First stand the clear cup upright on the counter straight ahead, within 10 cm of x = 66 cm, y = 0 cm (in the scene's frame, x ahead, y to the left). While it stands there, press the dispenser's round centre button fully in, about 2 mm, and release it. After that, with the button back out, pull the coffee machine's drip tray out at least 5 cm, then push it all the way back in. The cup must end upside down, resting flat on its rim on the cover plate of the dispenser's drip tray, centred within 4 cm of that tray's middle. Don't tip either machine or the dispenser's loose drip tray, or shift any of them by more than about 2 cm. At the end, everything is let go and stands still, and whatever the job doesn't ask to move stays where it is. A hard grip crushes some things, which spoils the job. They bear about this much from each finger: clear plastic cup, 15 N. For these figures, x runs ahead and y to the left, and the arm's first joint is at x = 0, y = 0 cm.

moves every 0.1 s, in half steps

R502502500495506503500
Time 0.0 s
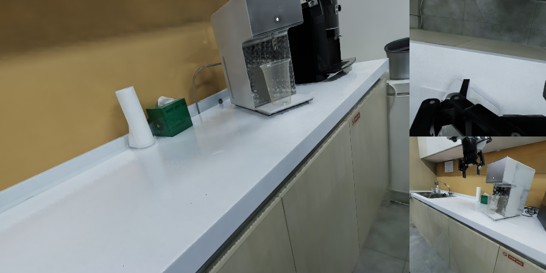C519 R576501404517598510438519424084e618415293

R503504497491512508500
R507508494479528517500
R513510493469542525500
R518510496460552531500
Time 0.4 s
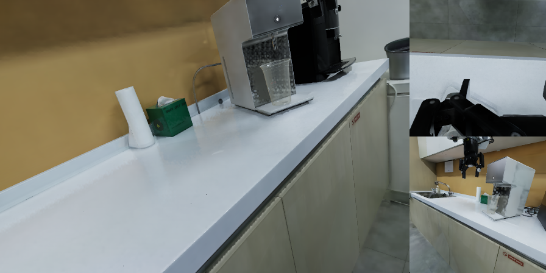C519 R577503402508600500427506432084e617415295

R518508500456556534500
R515508501454558534500
R513508501452558535500
R508508500452558535500
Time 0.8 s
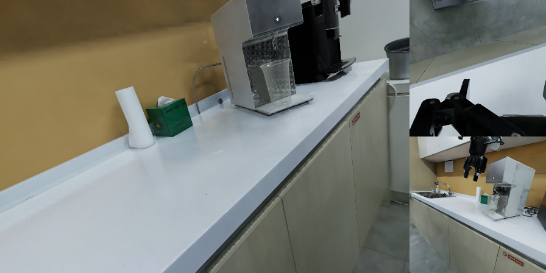C519 R579505401489597481414481453084e616415301

R508506500453560537500
R509506502453560537500
R509506504453560537500
R506508507453560537500
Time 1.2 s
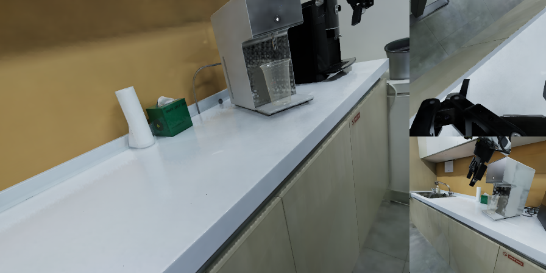C519 R581508400458584466412453493084e615417309

R504510509455560536500
R501512514455560536500
R499514515455560536500
R495518515455560536500
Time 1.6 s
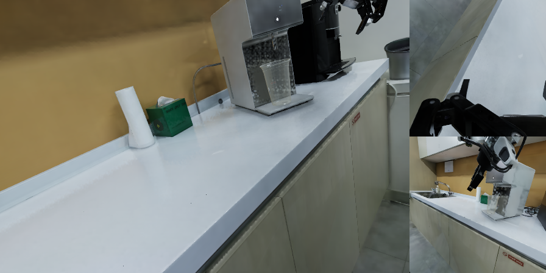C519 R581511403433567467426440530084e615419316

R494520518455562536500
R490522521457562538500
R491522523457564538500
R487524527459564538500
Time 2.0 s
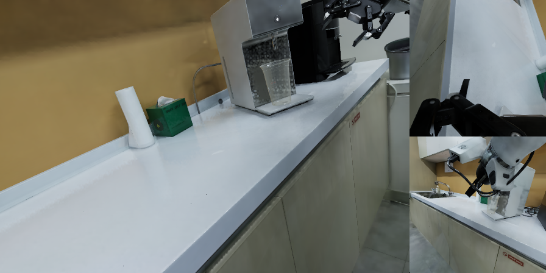C519 R580516407414547481452438562084e615421322

R486526532459566538500
R486530538461566535500
R485534542461568535500
R483540547460570533500
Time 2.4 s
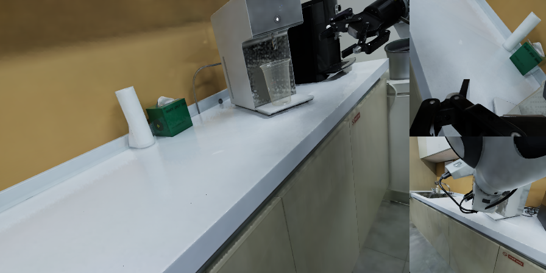C519 R577521413404527505489445583084e615422325

R482542549460570533500
R478546552462570531500
R475546553462568531500
R472548551462568531500
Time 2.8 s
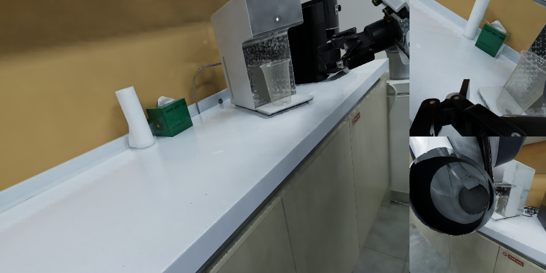C519 R574527421408514536528462588084e613423328

R472550551462568531500
R474550551462566531500
R478550548462564531500
R483544543465556528500
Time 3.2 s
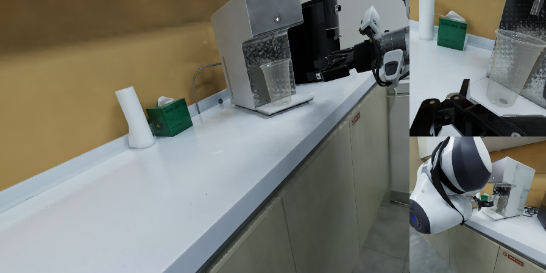C519 R570535430423509563561483577084e608425330

R485538536469550525500
R491528526476536520500
R496520519483526514500
R503510512488516509500
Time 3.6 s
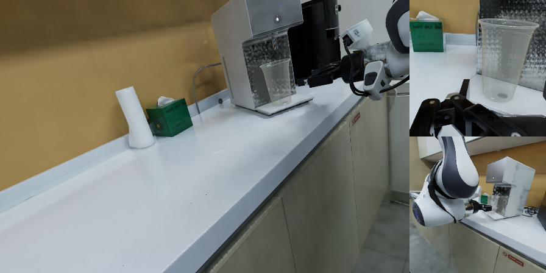C519 R567539433435509575575496566084e605426331

R506506509491510504500
R505502505493506504500
R503500503495506503500
R503500503495504503500
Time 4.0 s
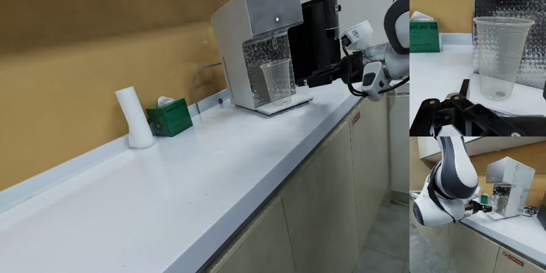C519 R568539434436510576577498564084e604426331

R500500502496504501500
hold
hold
R498494500
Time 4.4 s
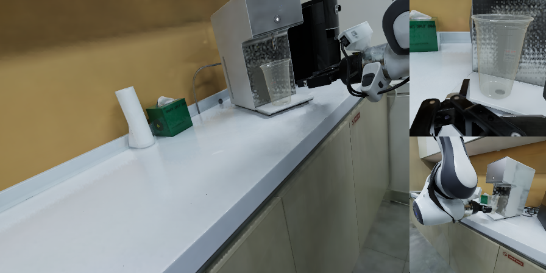C519 R568540434437511577578500563084e604426331

R500494500
R500494502
R500496500
hold
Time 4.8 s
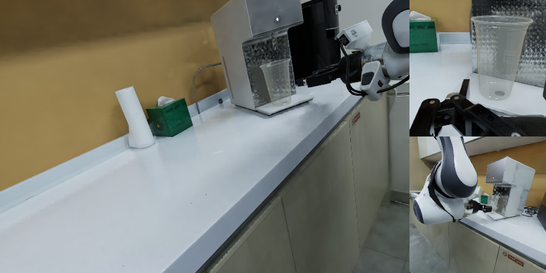C519 R568539434437511577578500563084e604426330

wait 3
R492506512
R483510526
R466520552
R451530574
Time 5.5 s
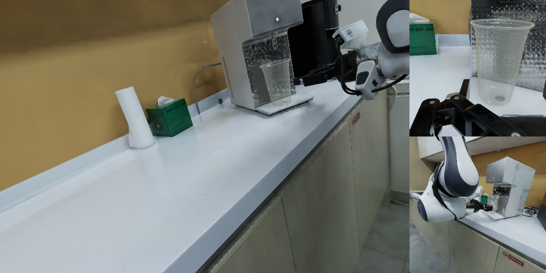C519 R566538437438510578578499562084e603426331

R449538577
R454542571
R462540561
R467536556
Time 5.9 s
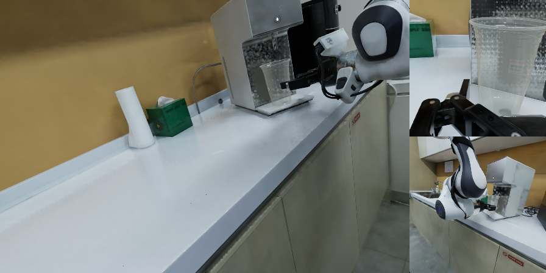C519 R559540445438510577578499563084e599430336

R469530554
R469528554
R468528552
R470528550
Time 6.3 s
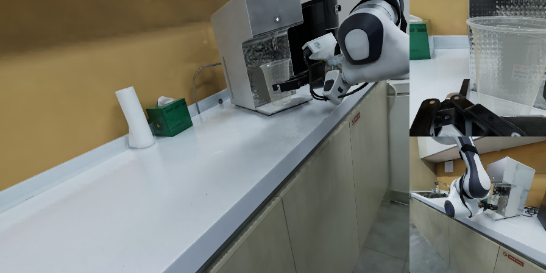C519 R554541452438510577578500563084e597433339

R478528540e494530536
R484528532e499528533
R493526522
R499524516
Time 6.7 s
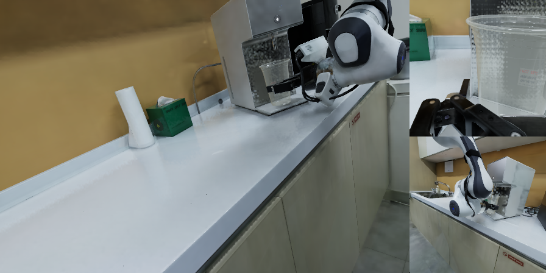C519 R551542455437511577577500563084e596435341

R503522512
R504520511
R504520511500500500493
R506520511500500500493
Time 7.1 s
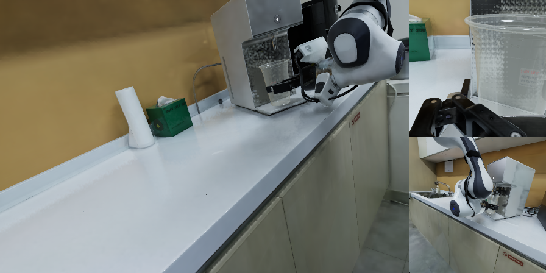C519 R550542455437511577578500563079e596435342

R506520511500500500495
R504518509
R501514506
R498506502
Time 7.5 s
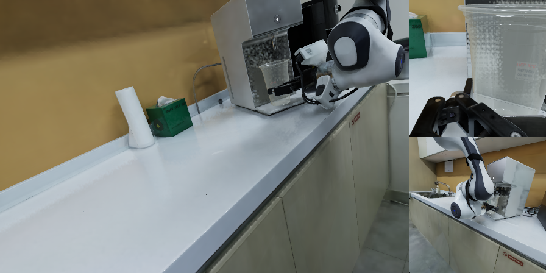C519 R551545456438511577578501563077e596437343

hold
R498496498
R500494498
R499494496
R499496496
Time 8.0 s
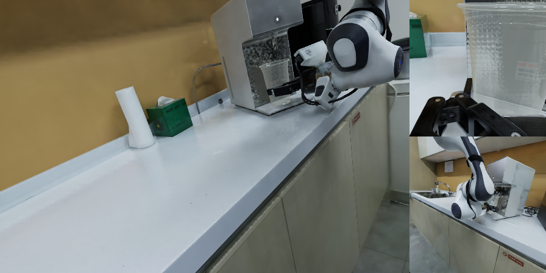C519 R551545457438511577578501563077e596437344

R499496496
R501490496
R501484496
R502468491
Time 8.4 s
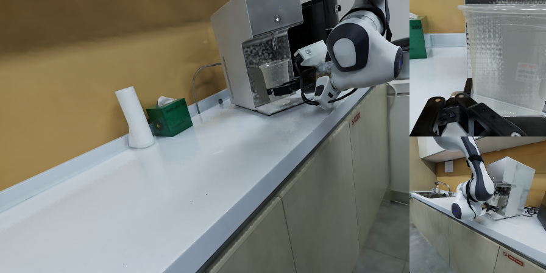C519 R551545457437510577578501563077e596437344

R504452489
R504448483
R509454476
R511470473
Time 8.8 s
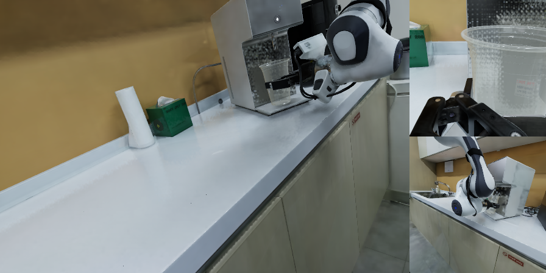C519 R550539457437508577577500563077e597435342

R509484477495500497500
R508492482495500497500
R507496484495500497500
R507496486495502497500
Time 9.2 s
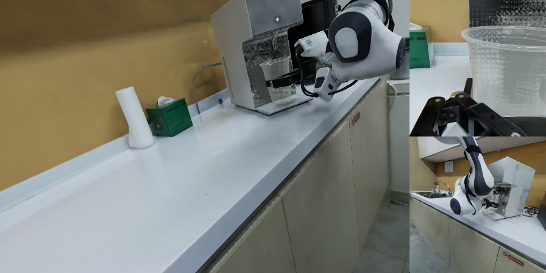C519 R551538456437508577577500563077e598433340

R506494489495502497500
R506494489
R502492491
R499496494
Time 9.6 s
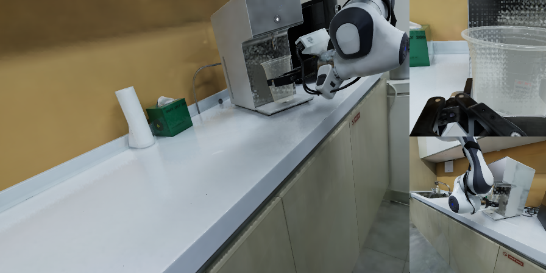C519 R552537454438510577578500563077e598432338

hold
R496502499
R498504502
R499504504
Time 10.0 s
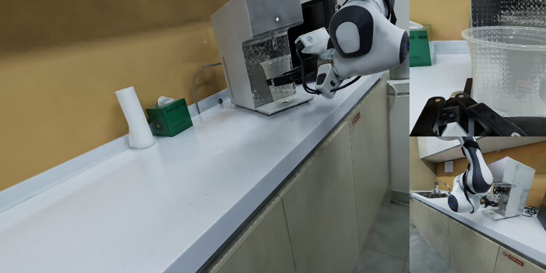C519 R551537454437511577578500563077e598431338

R501504504
R501504504
R492504491500496500500
R481504480500494500500
R456502448500486500500
R434500420500478500500
R416494395500472502500
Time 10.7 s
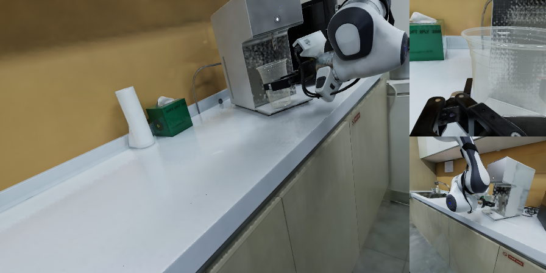C519 R545539447432513573573500568077e597431336

R407486381503470503500
R405482373503470505500
R407482371505470505500
R409480370505468503500
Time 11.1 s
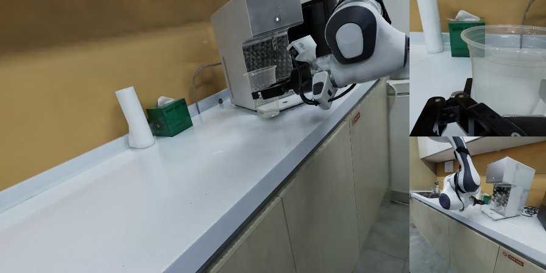C519 R530539429422514561562501579077e596428332

R409480372507468503500
R409482374507468505500
R410486376507470505500
R432506404505476505500
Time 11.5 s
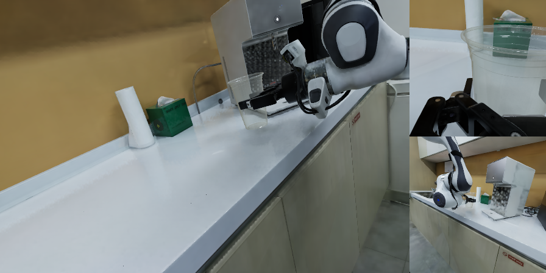C519 R516540411413513548549501587077e594426328

R455522432505484505500
R478530466505492505500
R491536486505496505500
R495532497505498505500
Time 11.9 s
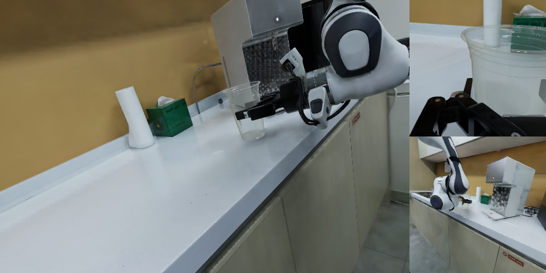C519 R513544404411513544544502590077e592428329

R494526501505498505500
R495514507507498505500
R496504511507500505500
R495498513505500505500
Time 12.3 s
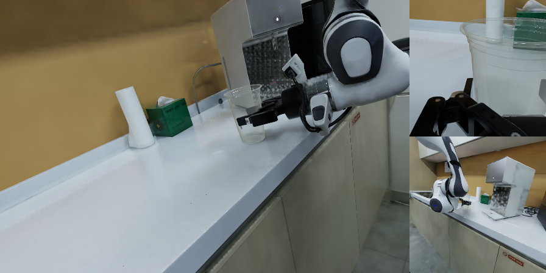C519 R512547403411513543544501590077e591429331

R497496513505500505500
R497496513505500505500
R496498511505500505500
R496500509505500503507
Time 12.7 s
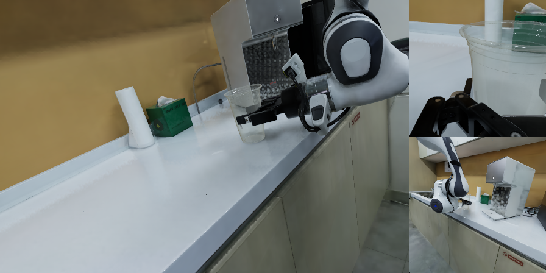C519 R512546404411512543544501590077e591429331

R497502505502500502507
R496502501502500502505
R496500499
hold
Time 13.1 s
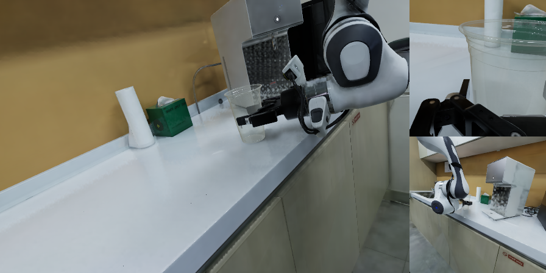C519 R512547405411510544544500590084e591430333

hold
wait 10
R509498496
R517496492
R543492480
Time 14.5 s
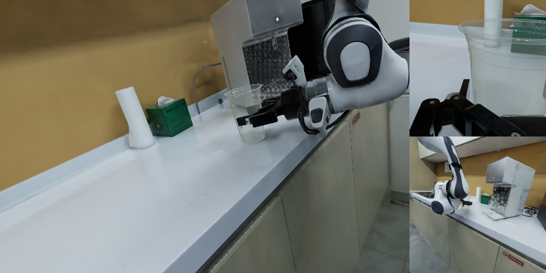C519 R513547405411510544544500590084e591430333

R565486468
R602462451
R632438441500500500500
R637402470500508502460
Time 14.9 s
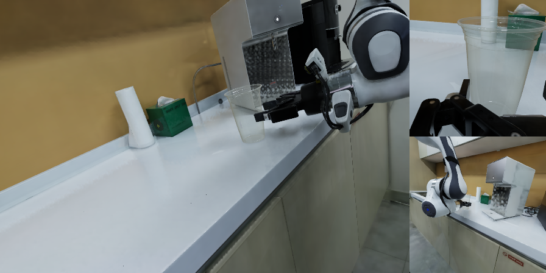C519 R526545402411511545545499589082e597426329

R631372500501518506460
R609352532502522508460
R593348550499526506460
R585352561497526505460
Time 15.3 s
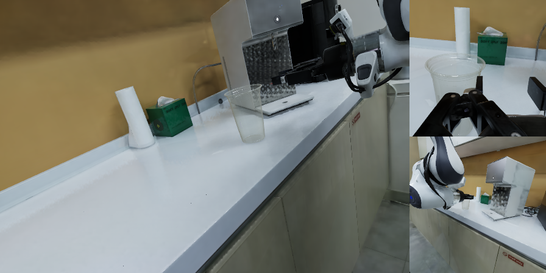C519 R542526409418507556556497583050e608418314

R582354568497528505460
R583358572497530507460
R582362578497532507463
R573380572497528507472
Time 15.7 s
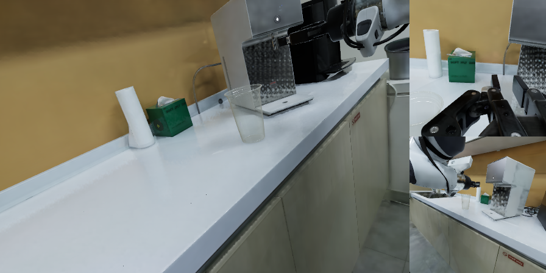C519 R554505421426505568568497574015e615415299

R563398564497524507480
R547428547495518507489
R534452534495514505500
R521476520493508504500
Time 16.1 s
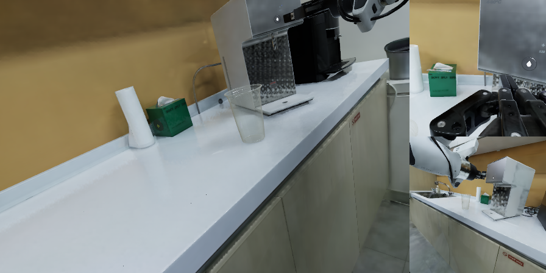C519 R560494427432503573573497568000e618415293

R513488512493506504500
R510494508493504504500
R510496506495504503500
R508496507495504503500
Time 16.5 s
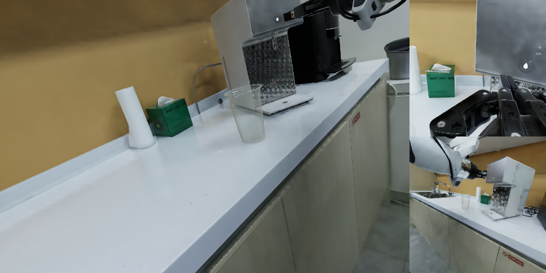C519 R561494428433503574574497567000e618415292

R508496507495504503500
R505496505
R502496502
hold
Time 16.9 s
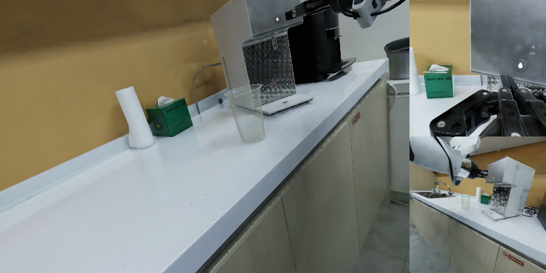C519 R562493429434503575575500566000e618415292

hold
hold
hold
hold
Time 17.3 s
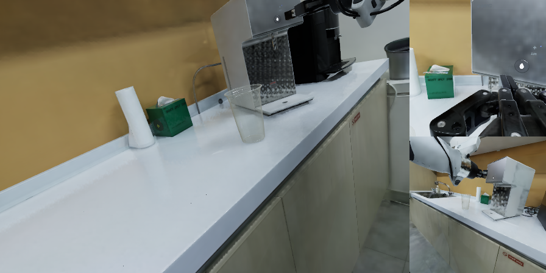C519 R562493429434504575575500566000e618415292

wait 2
R493502526
R490502547
R488504550
R486512558
R484516557
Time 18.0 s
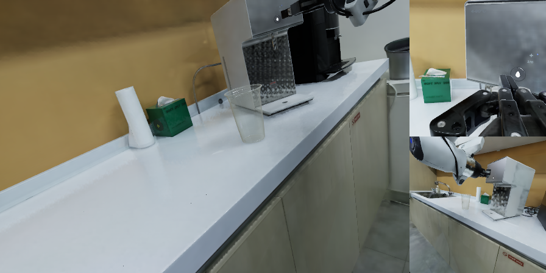C519 R561491434434503575575500566000e617415296

R485518554
R486516548
R487516544
R491514533
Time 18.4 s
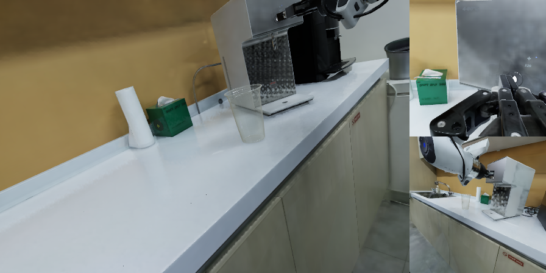C519 R560492438434503575575500566000e615415300

R491512526
R493512522
R492512520
R492512520
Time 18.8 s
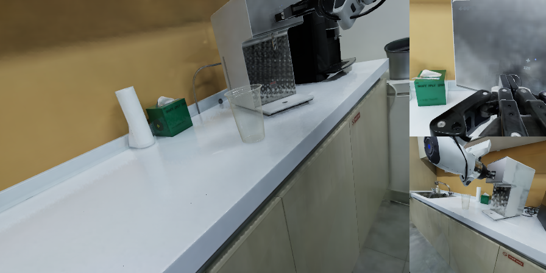C519 R559492441434503575575500566000e614416302

R492512520
R493514522
R493514522
R493514524
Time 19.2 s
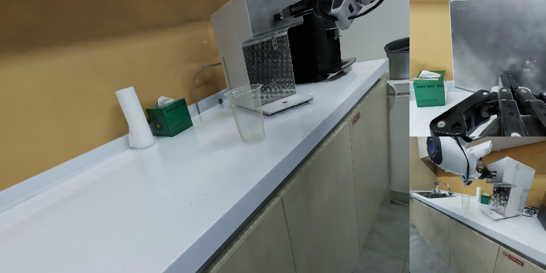C519 R559492442434503575575500566000e614416303

R493514522
R493514522
R493514522
R493514522
R493514522
R493514522
R493514522
R493514522
R500506508
R509500492
R520498479
R531498465
R570510444504498491500
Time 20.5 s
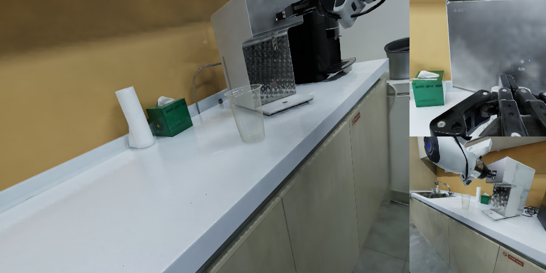C519 R561492441435503576576500565000e615415302

R603520427506496482500
R632546459514492462500
R644564495523488446500
R642580531527484437535
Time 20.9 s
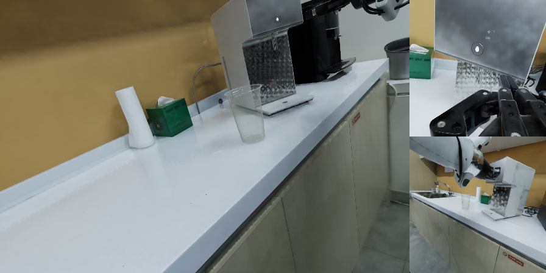C519 R581497437436512576574482565001e619415298

R635594555528482431535
R627606577528482429532
R620614593527480427524
R615620604526478429515
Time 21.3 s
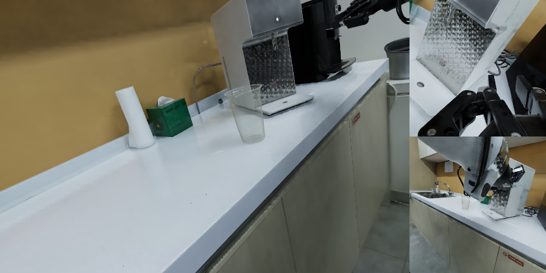C519 R601507444439523576561453564028e619416307

R610624613524478431507
R606626622522478434500
R603628627521478436500
R599628634519478438500
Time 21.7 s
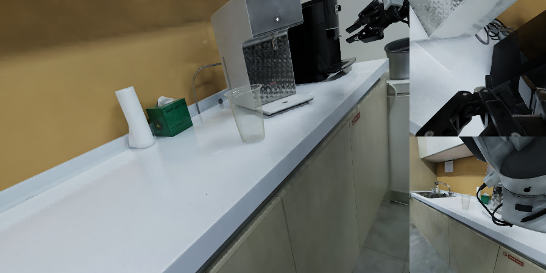C519 R621522462446536576534426558035e617425330

R595628637518478441500
R590630642516480443500
R589632646516480443500
R587634647517482445500
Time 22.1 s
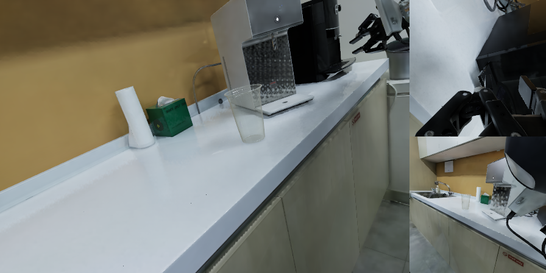C519 R634535481453543577508415552035e616439349

R587634649515484446500
R578624634515486454500
R571614620514488460500
R554596591510490469500
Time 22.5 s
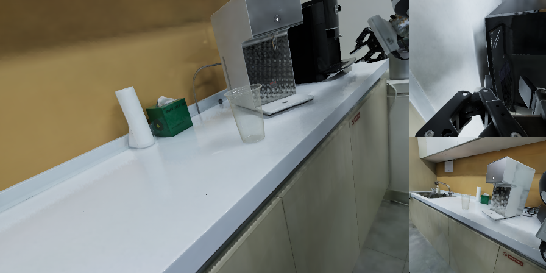C519 R645547499459548578486412546035e617457362

R541580565507492478500
R527560539505494487500
R517546523502494491500
R514540509501496496500
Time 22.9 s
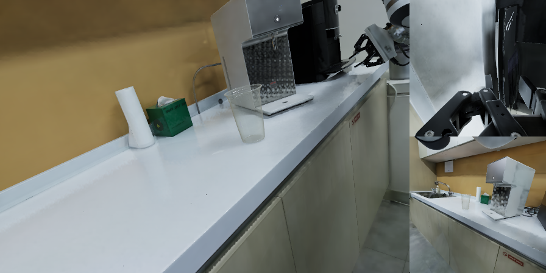C519 R648551506462548579480413544035e619466366

R513536503
R510538498
R509540496
R507536496
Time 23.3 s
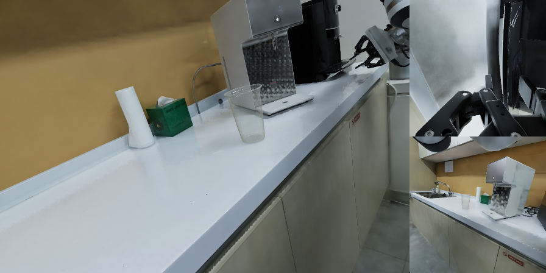C519 R649554506462549578478413544035e619467367

R503526497
R496510501
R492496502
R492490502
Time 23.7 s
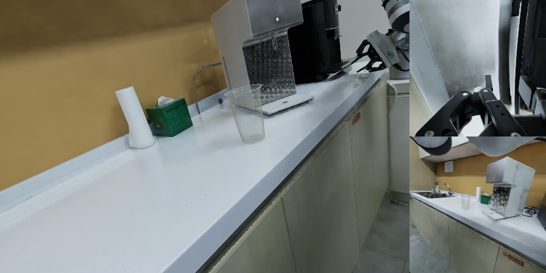C519 R650557506462550578478413544035e620470368

R494490499
R497494497
R499498496
R499498496
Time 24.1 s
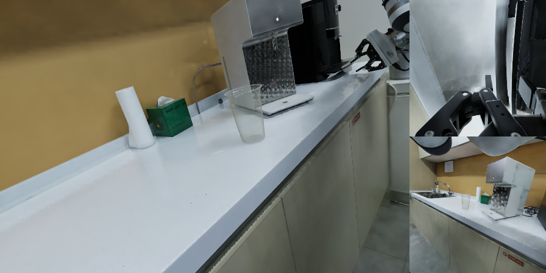C519 R649556506461549578478413544035e620470368

R499498496
R499498496
R499498496
R484498510
R472500522
R471500525
R471502527
R475508526
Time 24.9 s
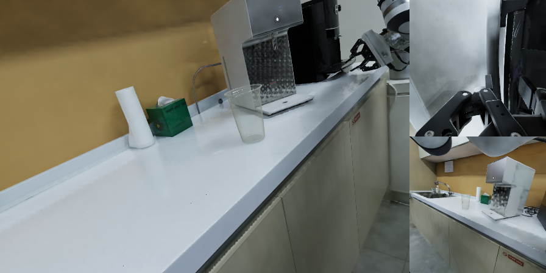C519 R644554508459547578478412542035e620470368

R479512527497506497500
R487516523495506497500
R489516523495508497500
R491516523495508497500
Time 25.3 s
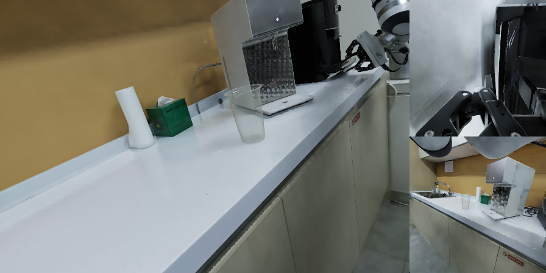C519 R641554510459547578478412541035e618471368

R491516523495508497500
R491516523495506497500
R489516523496506499500
R492516520496506499500
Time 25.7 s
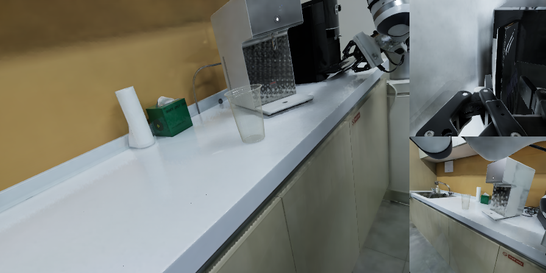C519 R639554512458547578478412541035e618472369

R498516517495506497500
R501516514495508497500
R503514514495508497500
R503514512495508497500
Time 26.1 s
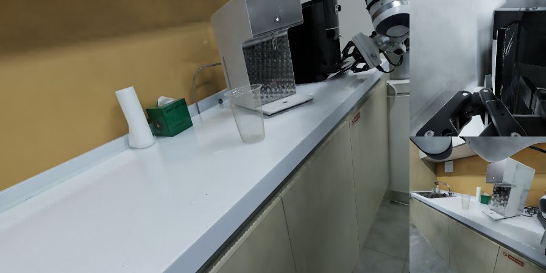C519 R639554512459547578478412541035e617472369

R503514512496506499500
R500514510496504499500
R502510508
R505506505
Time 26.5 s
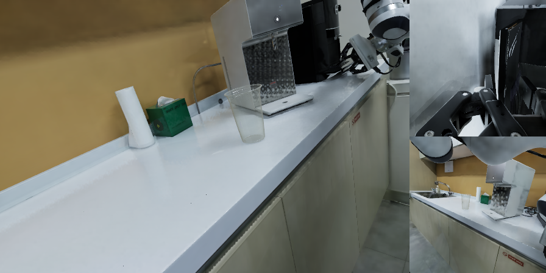C519 R638556514461548578479412543035e617474369

R506502501
R504500499
hold
hold
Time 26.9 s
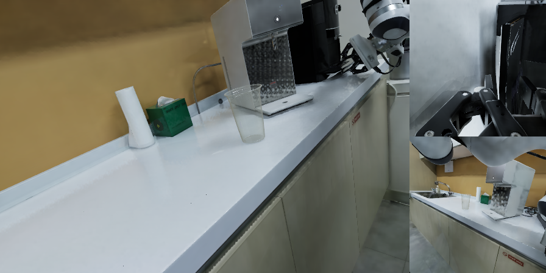C519 R639556514461548578479413544035e617475370

hold
hold
hold
R499500496500500500465
R499500496500500500465
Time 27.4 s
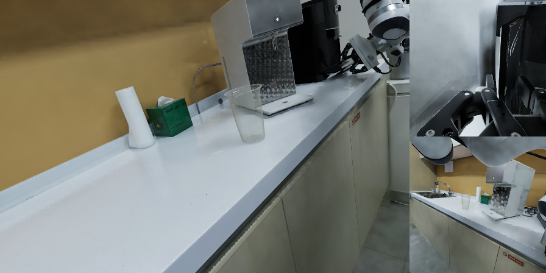C519 R639556514461549578478413544029e617475370

R499500496500500500469
R500498498500500500474
R500498498500500500474
R500498498500500500474
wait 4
R511498485
R525498474
R540498459
R556498445
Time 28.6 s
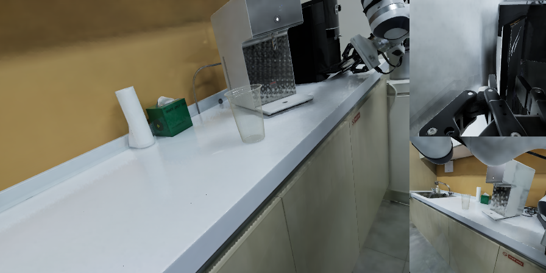C519 R640556513461549578478413544026e617474369

R554498445
R556498445
R554498447
R553498450
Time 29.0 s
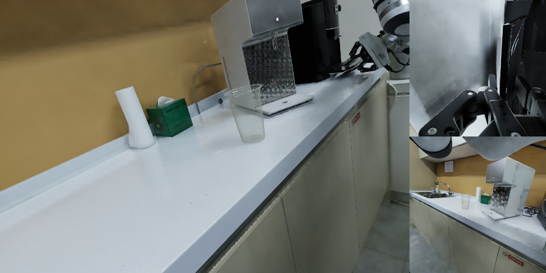C519 R644556509461549578478413544026e618471368

R544498458
R539498463
R536498468
R534498468
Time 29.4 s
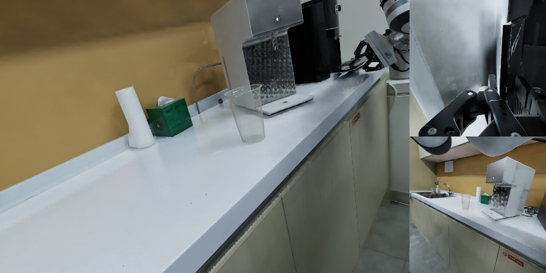C519 R647556505461549578478413544026e619469368

R534498468
R534498468
R536498468
R536498468
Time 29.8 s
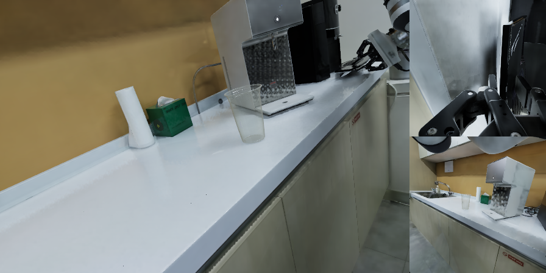C519 R649556504461549578478413544026e619468367

R536498468
R532498470
R529498473
R529498473
R529498473
R529498473
R529498473
R529498473
R529498473
R517498486
R506498499
R491498514
R476498530
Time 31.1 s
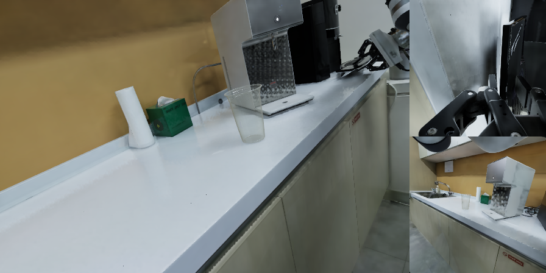C519 R649556503461549578478413544026e619467367

R459498546
R447498559
R452498553
R456500551
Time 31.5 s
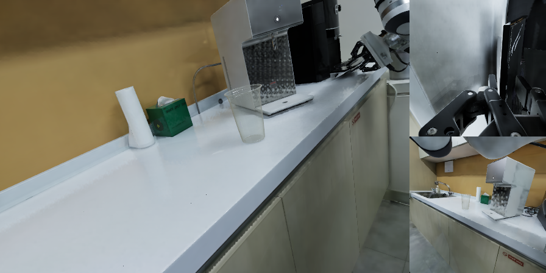C519 R645556508461550578477413544026e618470368

R461500545
R464500541
R469500535
R474500530
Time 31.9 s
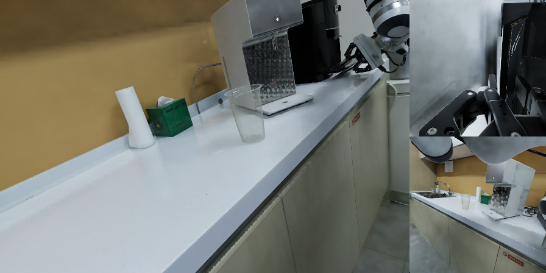C519 R641556512461550578477413544026e616473369

R477500527
R479500525
R479500525
R479500525
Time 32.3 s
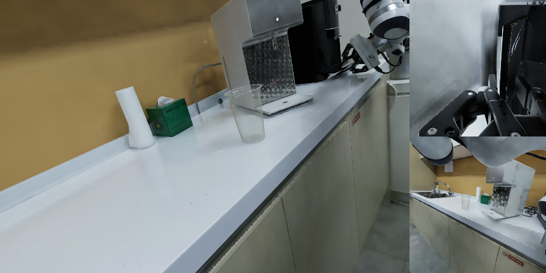C519 R639556514461549578477413544026e616475370

R479500525
R477500527
R477500527
R477500527
R477500527
R477500527
R477500527
R477500527
R477500527
R477500527
R487500515
R497500505500500500490
R497500505500500500514
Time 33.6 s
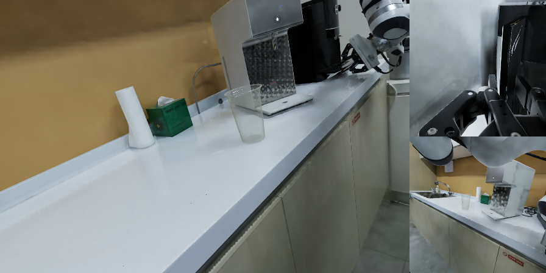C519 R639556514461549578477413544026e616475370

R497500505500500500513
R497500505500500500513
R497500505500500500506
R499500504
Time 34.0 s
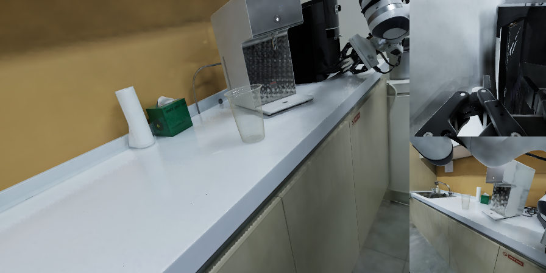C519 R638556514461549578477413544039e616475370

hold
R502502502
R502504502
hold
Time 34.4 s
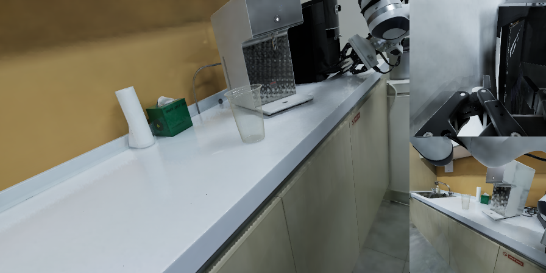C519 R638556514461550578477413544039e616476370

hold
hold
R507492492
R511486483
R523462454
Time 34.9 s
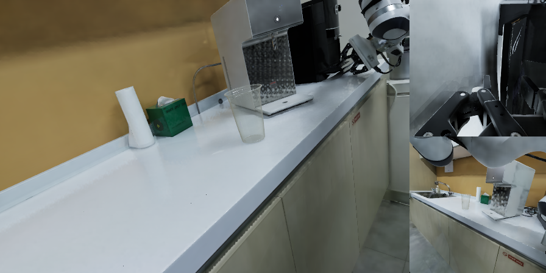C519 R640557514462550578477413544039e616474369

R533438427
R506416384495498513500
R471404349487494525500
R415418326478492542500
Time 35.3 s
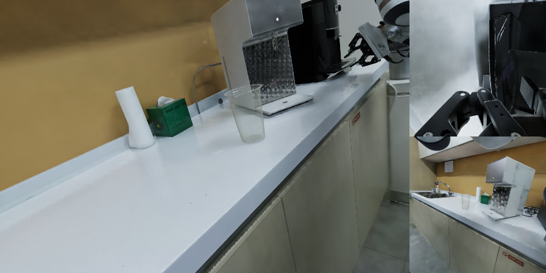C519 R643548505460551576482414547039e616463365

R371436313471492553500
R342454307466494561500
R331464305463494565500e490362390
R331468305463494565540e499376390
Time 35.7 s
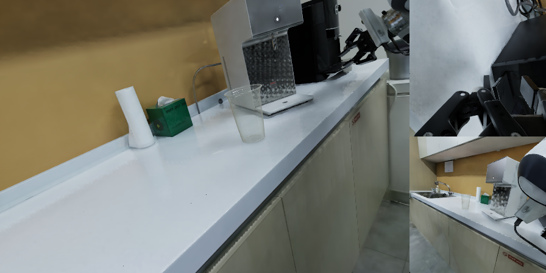C519 R624543484445550567503421561040e613445354

R337464306465494567540
R344462309467496564540
R349464312466496563534
R349468314468496560526
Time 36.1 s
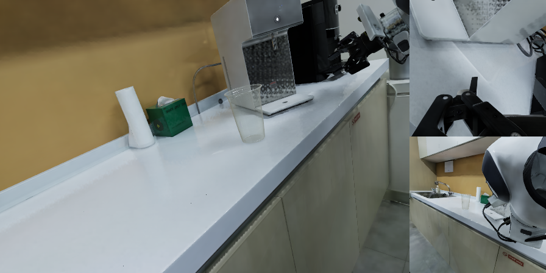C519 R601542462430543557522437575070e613435344

R350472316470496560518
R350476320471498557509
R356480325471502555500
R359484330473504553500
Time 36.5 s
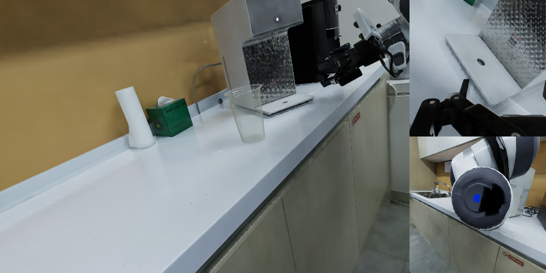C519 R582543442420534549531455584084e612429337

R360488334475504553500
R365492339476506550500
R368496342476506548500
R375498347477506546500
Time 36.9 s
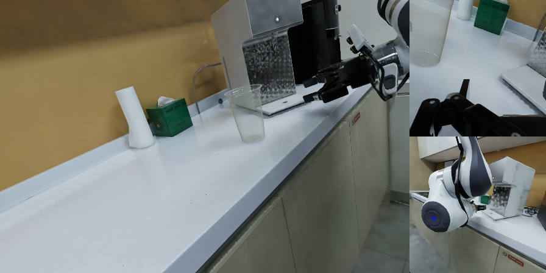C519 R557546417412520543539478590084e608427334

R378498352477506544500
R397498373480508539500
R415500392482508532500
R445498424489508525500
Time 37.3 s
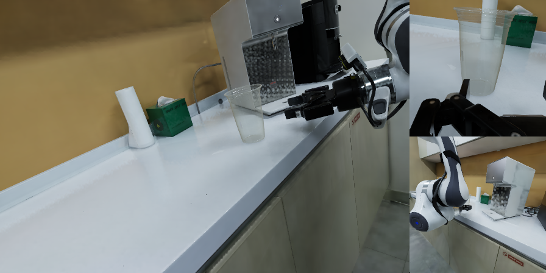C519 R540548400409510541540494591084e604428334

R468496448492508518500
R492492473497510513500
R505488487500510508500
R511486494501510506500
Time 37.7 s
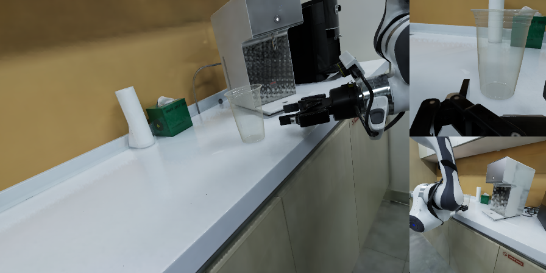C519 R535549394409506540540500592084e601430336

R511486496501510506500
R511486496501510506500
R511486496501510504500
R511490494502506502500
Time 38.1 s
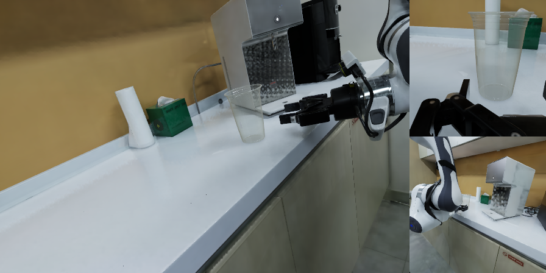C519 R535549394410504542542501591084e601430336

R507490494
R505490497
R504490499
R502492500
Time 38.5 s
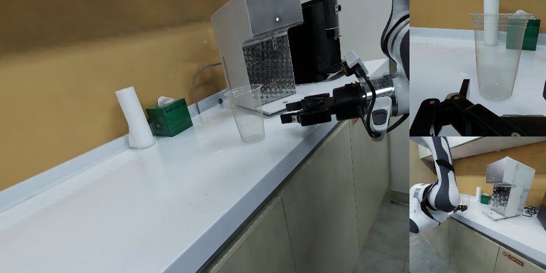C519 R536548393410504543544500590084e601429335

R502494500
hold
hold
R500504500
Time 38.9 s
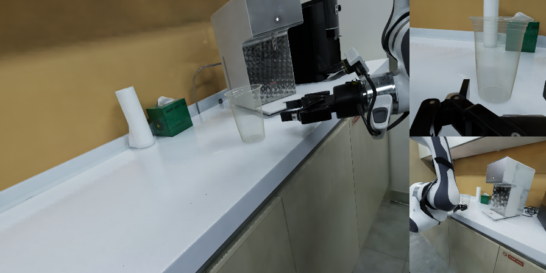C519 R536547393410503544544500590084e601429335

R498504500
R498504500
R476516513500500502500
R455528526
R433534539
R419540544
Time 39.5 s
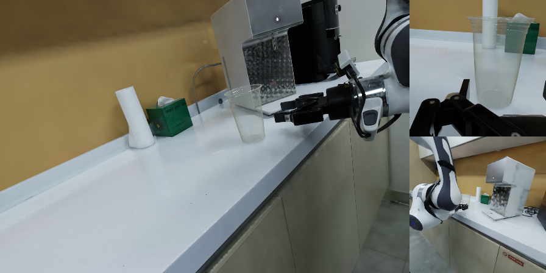C519 R532547396410502544544499590084e599430336

R434538535
R440536534
R446530532
R450526533
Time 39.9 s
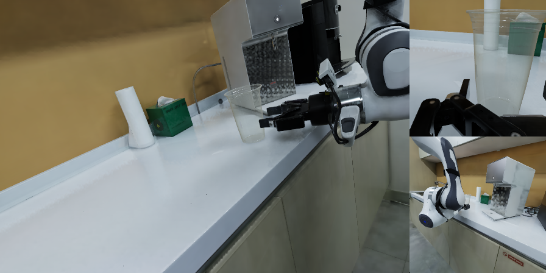C519 R524549399410501544544499590084e596433339

R458524525
R462524523
R465524518
R467522517
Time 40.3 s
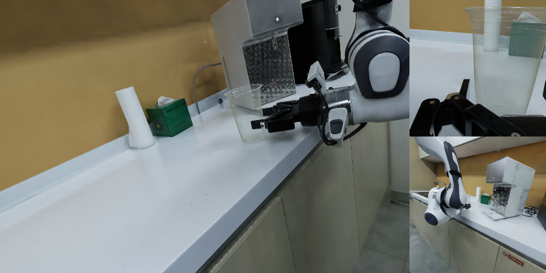C519 R519549401410501544544498590084e594434339

R467522515
R468522515
R468522515
R468522515
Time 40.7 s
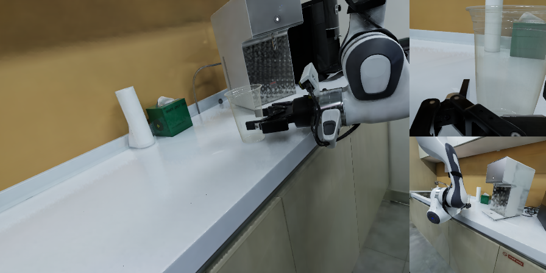C519 R516549402410501544544498590084e592435340

R474522514
R480522512
R486522509
R490522508
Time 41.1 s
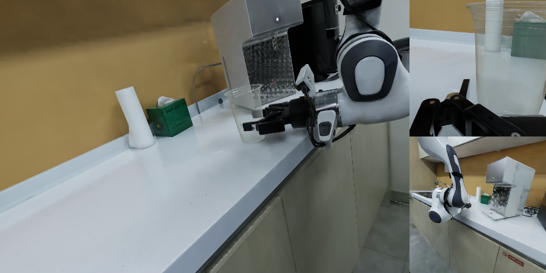C519 R514550403410502544544498590084e592435340

R491518508
R493514508497500503494
R499506506497500503494
R503502503
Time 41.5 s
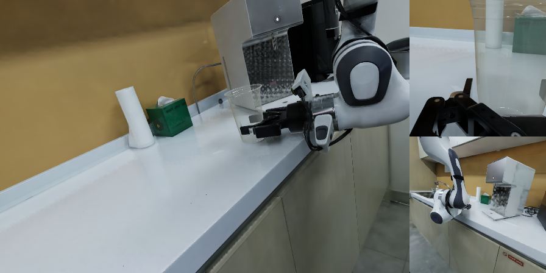C519 R513553404410503543543500590078e591437342

R504496501
R504494499
R502494498
R501494496
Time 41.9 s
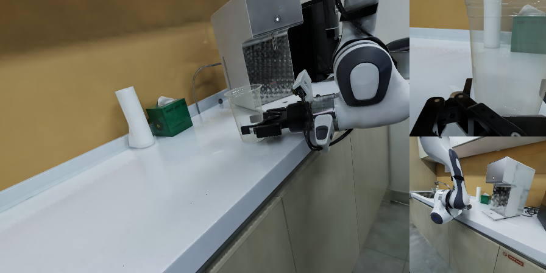C519 R513553405410502544544500590078e591437342

R499494496
R499494496
R501494496
R501494496
R501494496
R501494496
R501494496
R501496496
R501496496
R501498496
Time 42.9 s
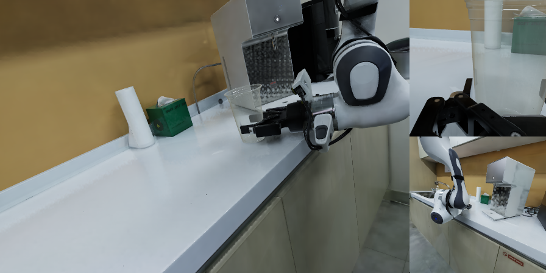C519 R513552404410502544544500590078e591437342

R503498495
R502500498
hold
hold
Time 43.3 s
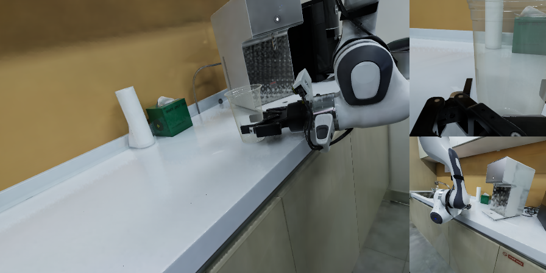C519 R513552404410502543543500590078e591437342

hold
R502500502500500500495
R502500502500500500495
hold
hold
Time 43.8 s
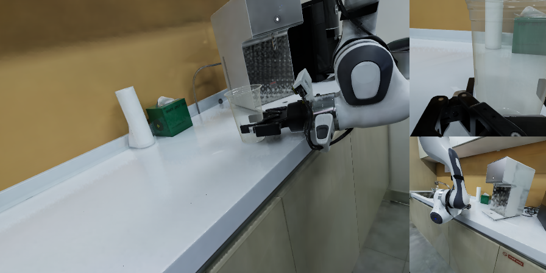C519 R513552404410502543543500590072e591437342

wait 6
R500480500
R498460500
R500428498
R500404498
R501390496
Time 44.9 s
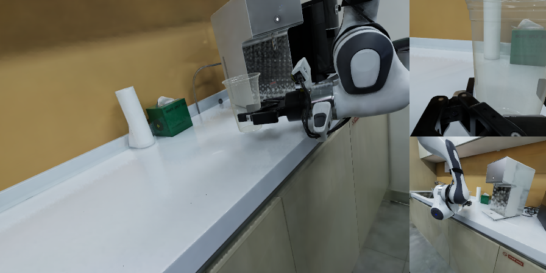C519 R514544405410500543543501590072e593433338

R500382492
R497414488499500494500
R497450484499500494500
R495486485499500494500
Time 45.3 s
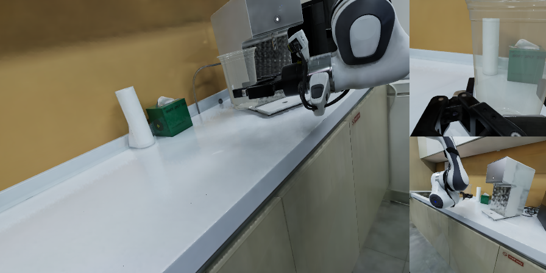C519 R514529405410499544544500590072e598424326

R494506489497500495500
R492514493497500495500
R491512496497500495500
R489508498
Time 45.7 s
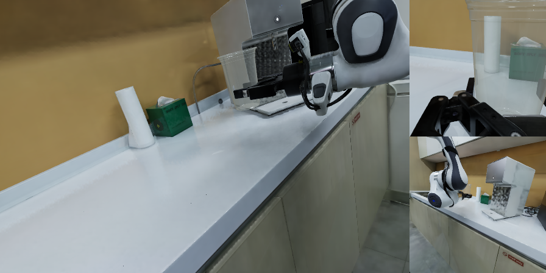C519 R514529404410501543543500590072e599423324

R492504502
R495500505
R497498507
R498496509
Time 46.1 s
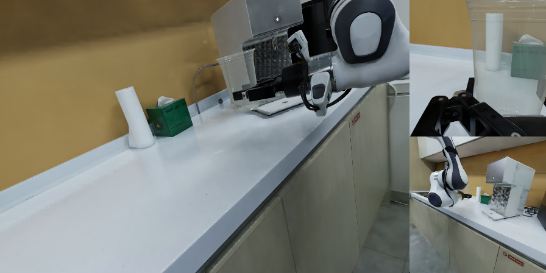C519 R514530403410502543543500590072e598423324

R499496506
R499498504
hold
hold
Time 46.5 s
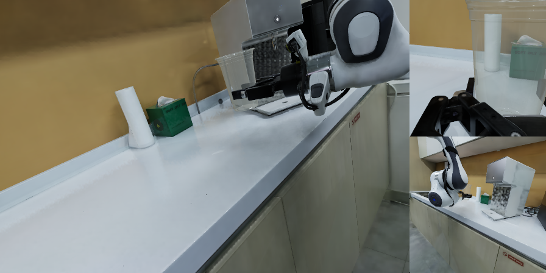C519 R513529404410502543543500590072e598423324

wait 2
R502500502507500496500
R502498502515500493500
R506494507535500484500
R511492512554498476500
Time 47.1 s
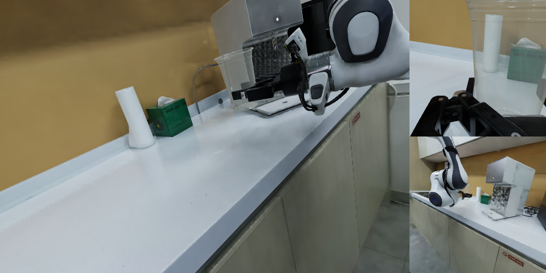C519 R513529404410502544543491590072e599423324

R516488517575498467500
R521488520588496461500
R521486520595494457500
R520486518597492456500
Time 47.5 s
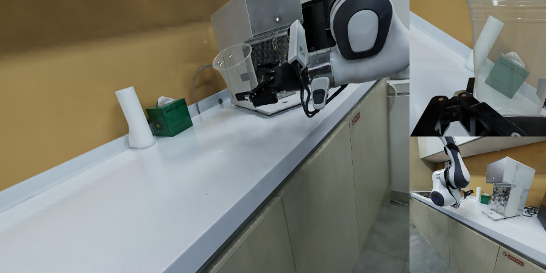C519 R516527408410502544537448577072e599423324

R523486520599492456500
R523488522601492456500
R528490525601492458500
R529492529601492458500
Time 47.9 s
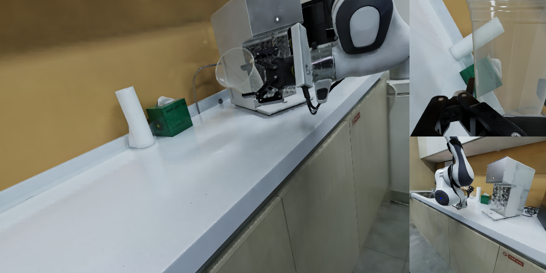C519 R519525412410502544519412543072e600423325

R532496534602490460500
R533500538602490460500
R536508543602490460500
R539514549604492459500
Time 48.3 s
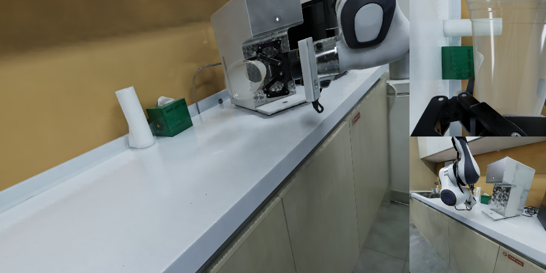C519 R524523418410501543500400502072e601424326

R545518556604492459500
R550520563604492459500
R559522573604492459500
R565524582604492459500
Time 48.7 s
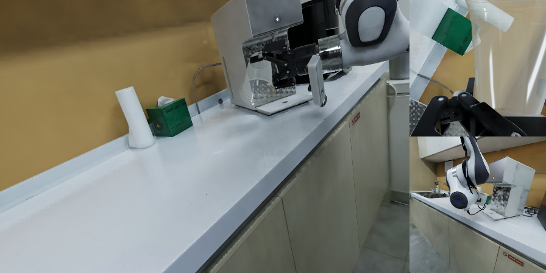C519 R532523429409499542477417449072e601427332

R570528589604490459500
R576530594604490459500
R576534598604490459500
R579536600604490459500
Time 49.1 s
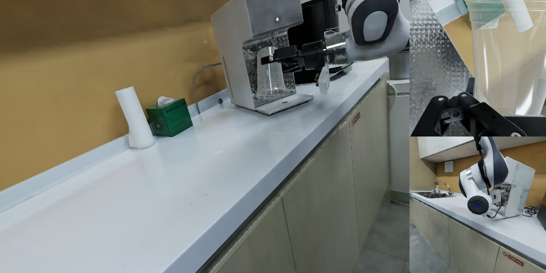C519 R542523442409498542464452420072e601431339

R568550586590488464500
R556566572577488469500
R536572541553488480500
R517574515532488489500
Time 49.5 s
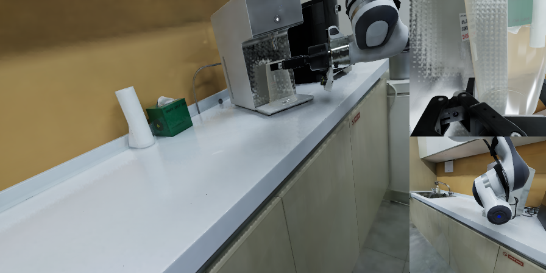C519 R551528456409497541459493409073e601440349

R505564497519488494500
R504550491513488495500
R506534490510490498500
R508524488510490498500
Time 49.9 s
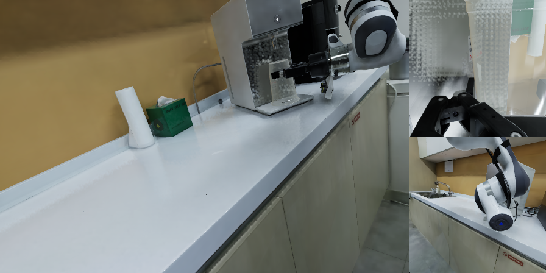C519 R551533456408498540461497408073e600444352

R508520488508492498500
R508520488508492498500
R508520488508492498500
R508520488508492498500
R508518490506492499500
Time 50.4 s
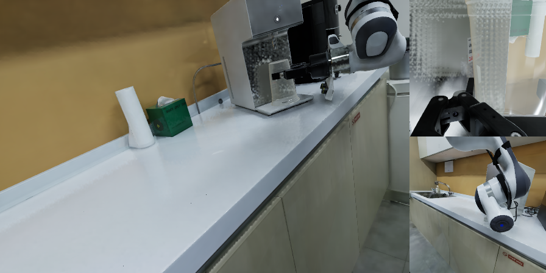C519 R551534456408497538462498408073e600445353

R509516492504494499500
R505510495
R503510497
R502510498
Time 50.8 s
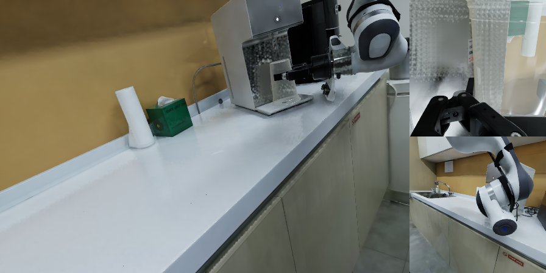C519 R552534455407496536464500407073e601446354

R500510498
R500508498
R499506496498500498511
R501502496498500498511
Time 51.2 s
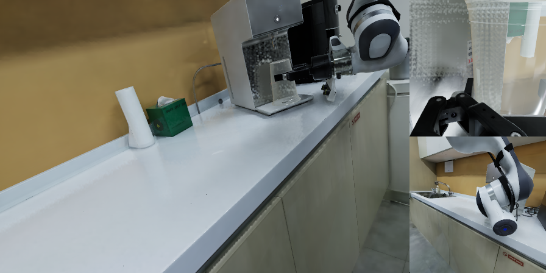C519 R552535455406497535465500406079e601447354

R500500498500502500508
R498488500
R504478499
R512472497
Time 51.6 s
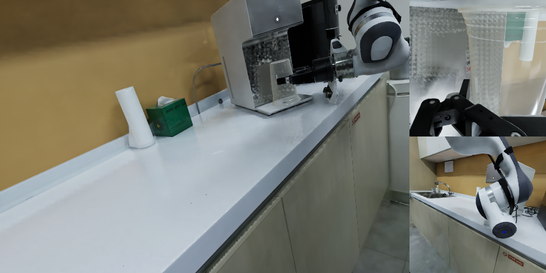C519 R553538454406498535465500406084e601447355

R530464489
R549456481
R571438470
R588420461
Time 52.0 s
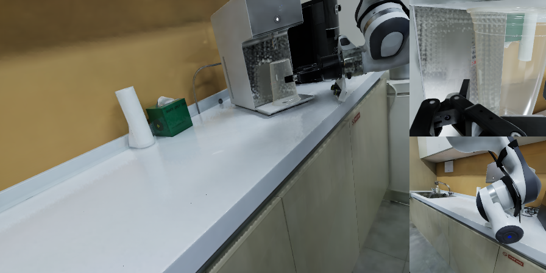C519 R560537453406499535465501406084e603446354

R585412459501502506500
R575410459499502506500
R550420465499502506500
R529432471497502507500
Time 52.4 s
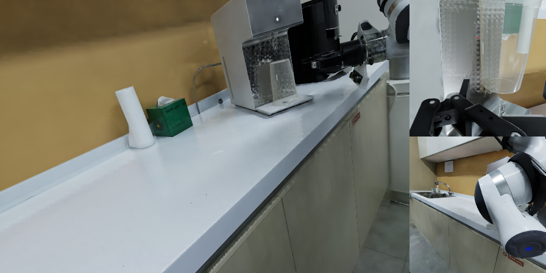C519 R573531449406500535465503406084e608442351

R507444478498502509500
R497454484498502509500
R493458487498502509500
R494460489497502507500
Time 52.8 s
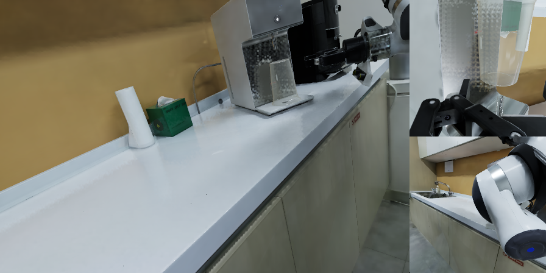C519 R574529448406499535465502406084e609440350

R494460491497502507500
R494460491497502507500
R494464493497502507500
R495474495
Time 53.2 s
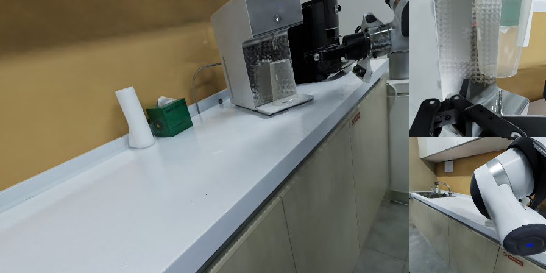C519 R574525447407497536464501407084e609438348

R495486497
R496498499
R498504502
R499508504
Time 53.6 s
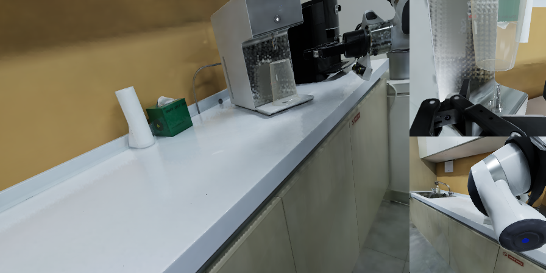C519 R573523446407496536464500407084e609437347

R501506506
R502506508
R502506508
R502506508
R502506508
R502506508
R502506508
R501504506
R499504506
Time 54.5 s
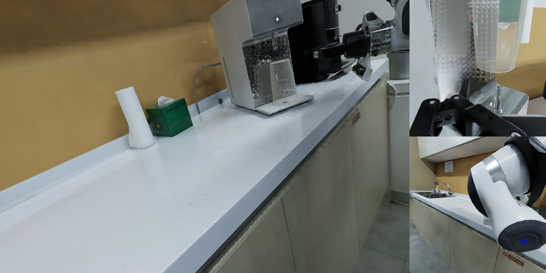C519 R573524446407497536464499407084e609437347

R499502504
hold
hold
hold
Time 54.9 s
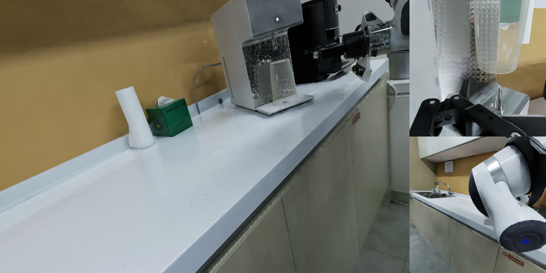C519 R573524447407497536464500407084e609437347

hold
hold
hold
hold
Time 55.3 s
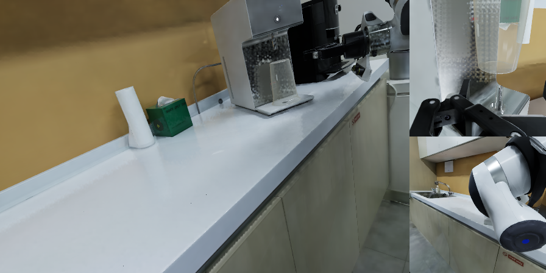C519 R573524447407497536464500407084e609437347

hold
hold
hold
hold
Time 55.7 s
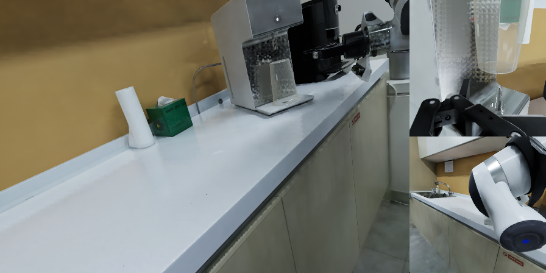C519 R573524447407497536464500407084e609437347

hold
hold
hold
hold
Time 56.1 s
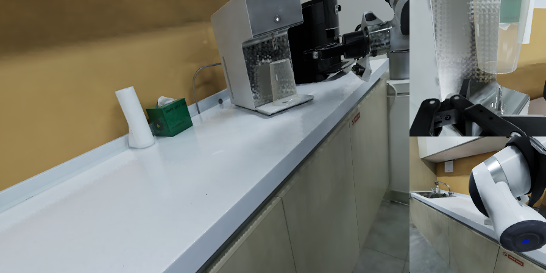C519 R573524447407497536464500407084e609437347

done
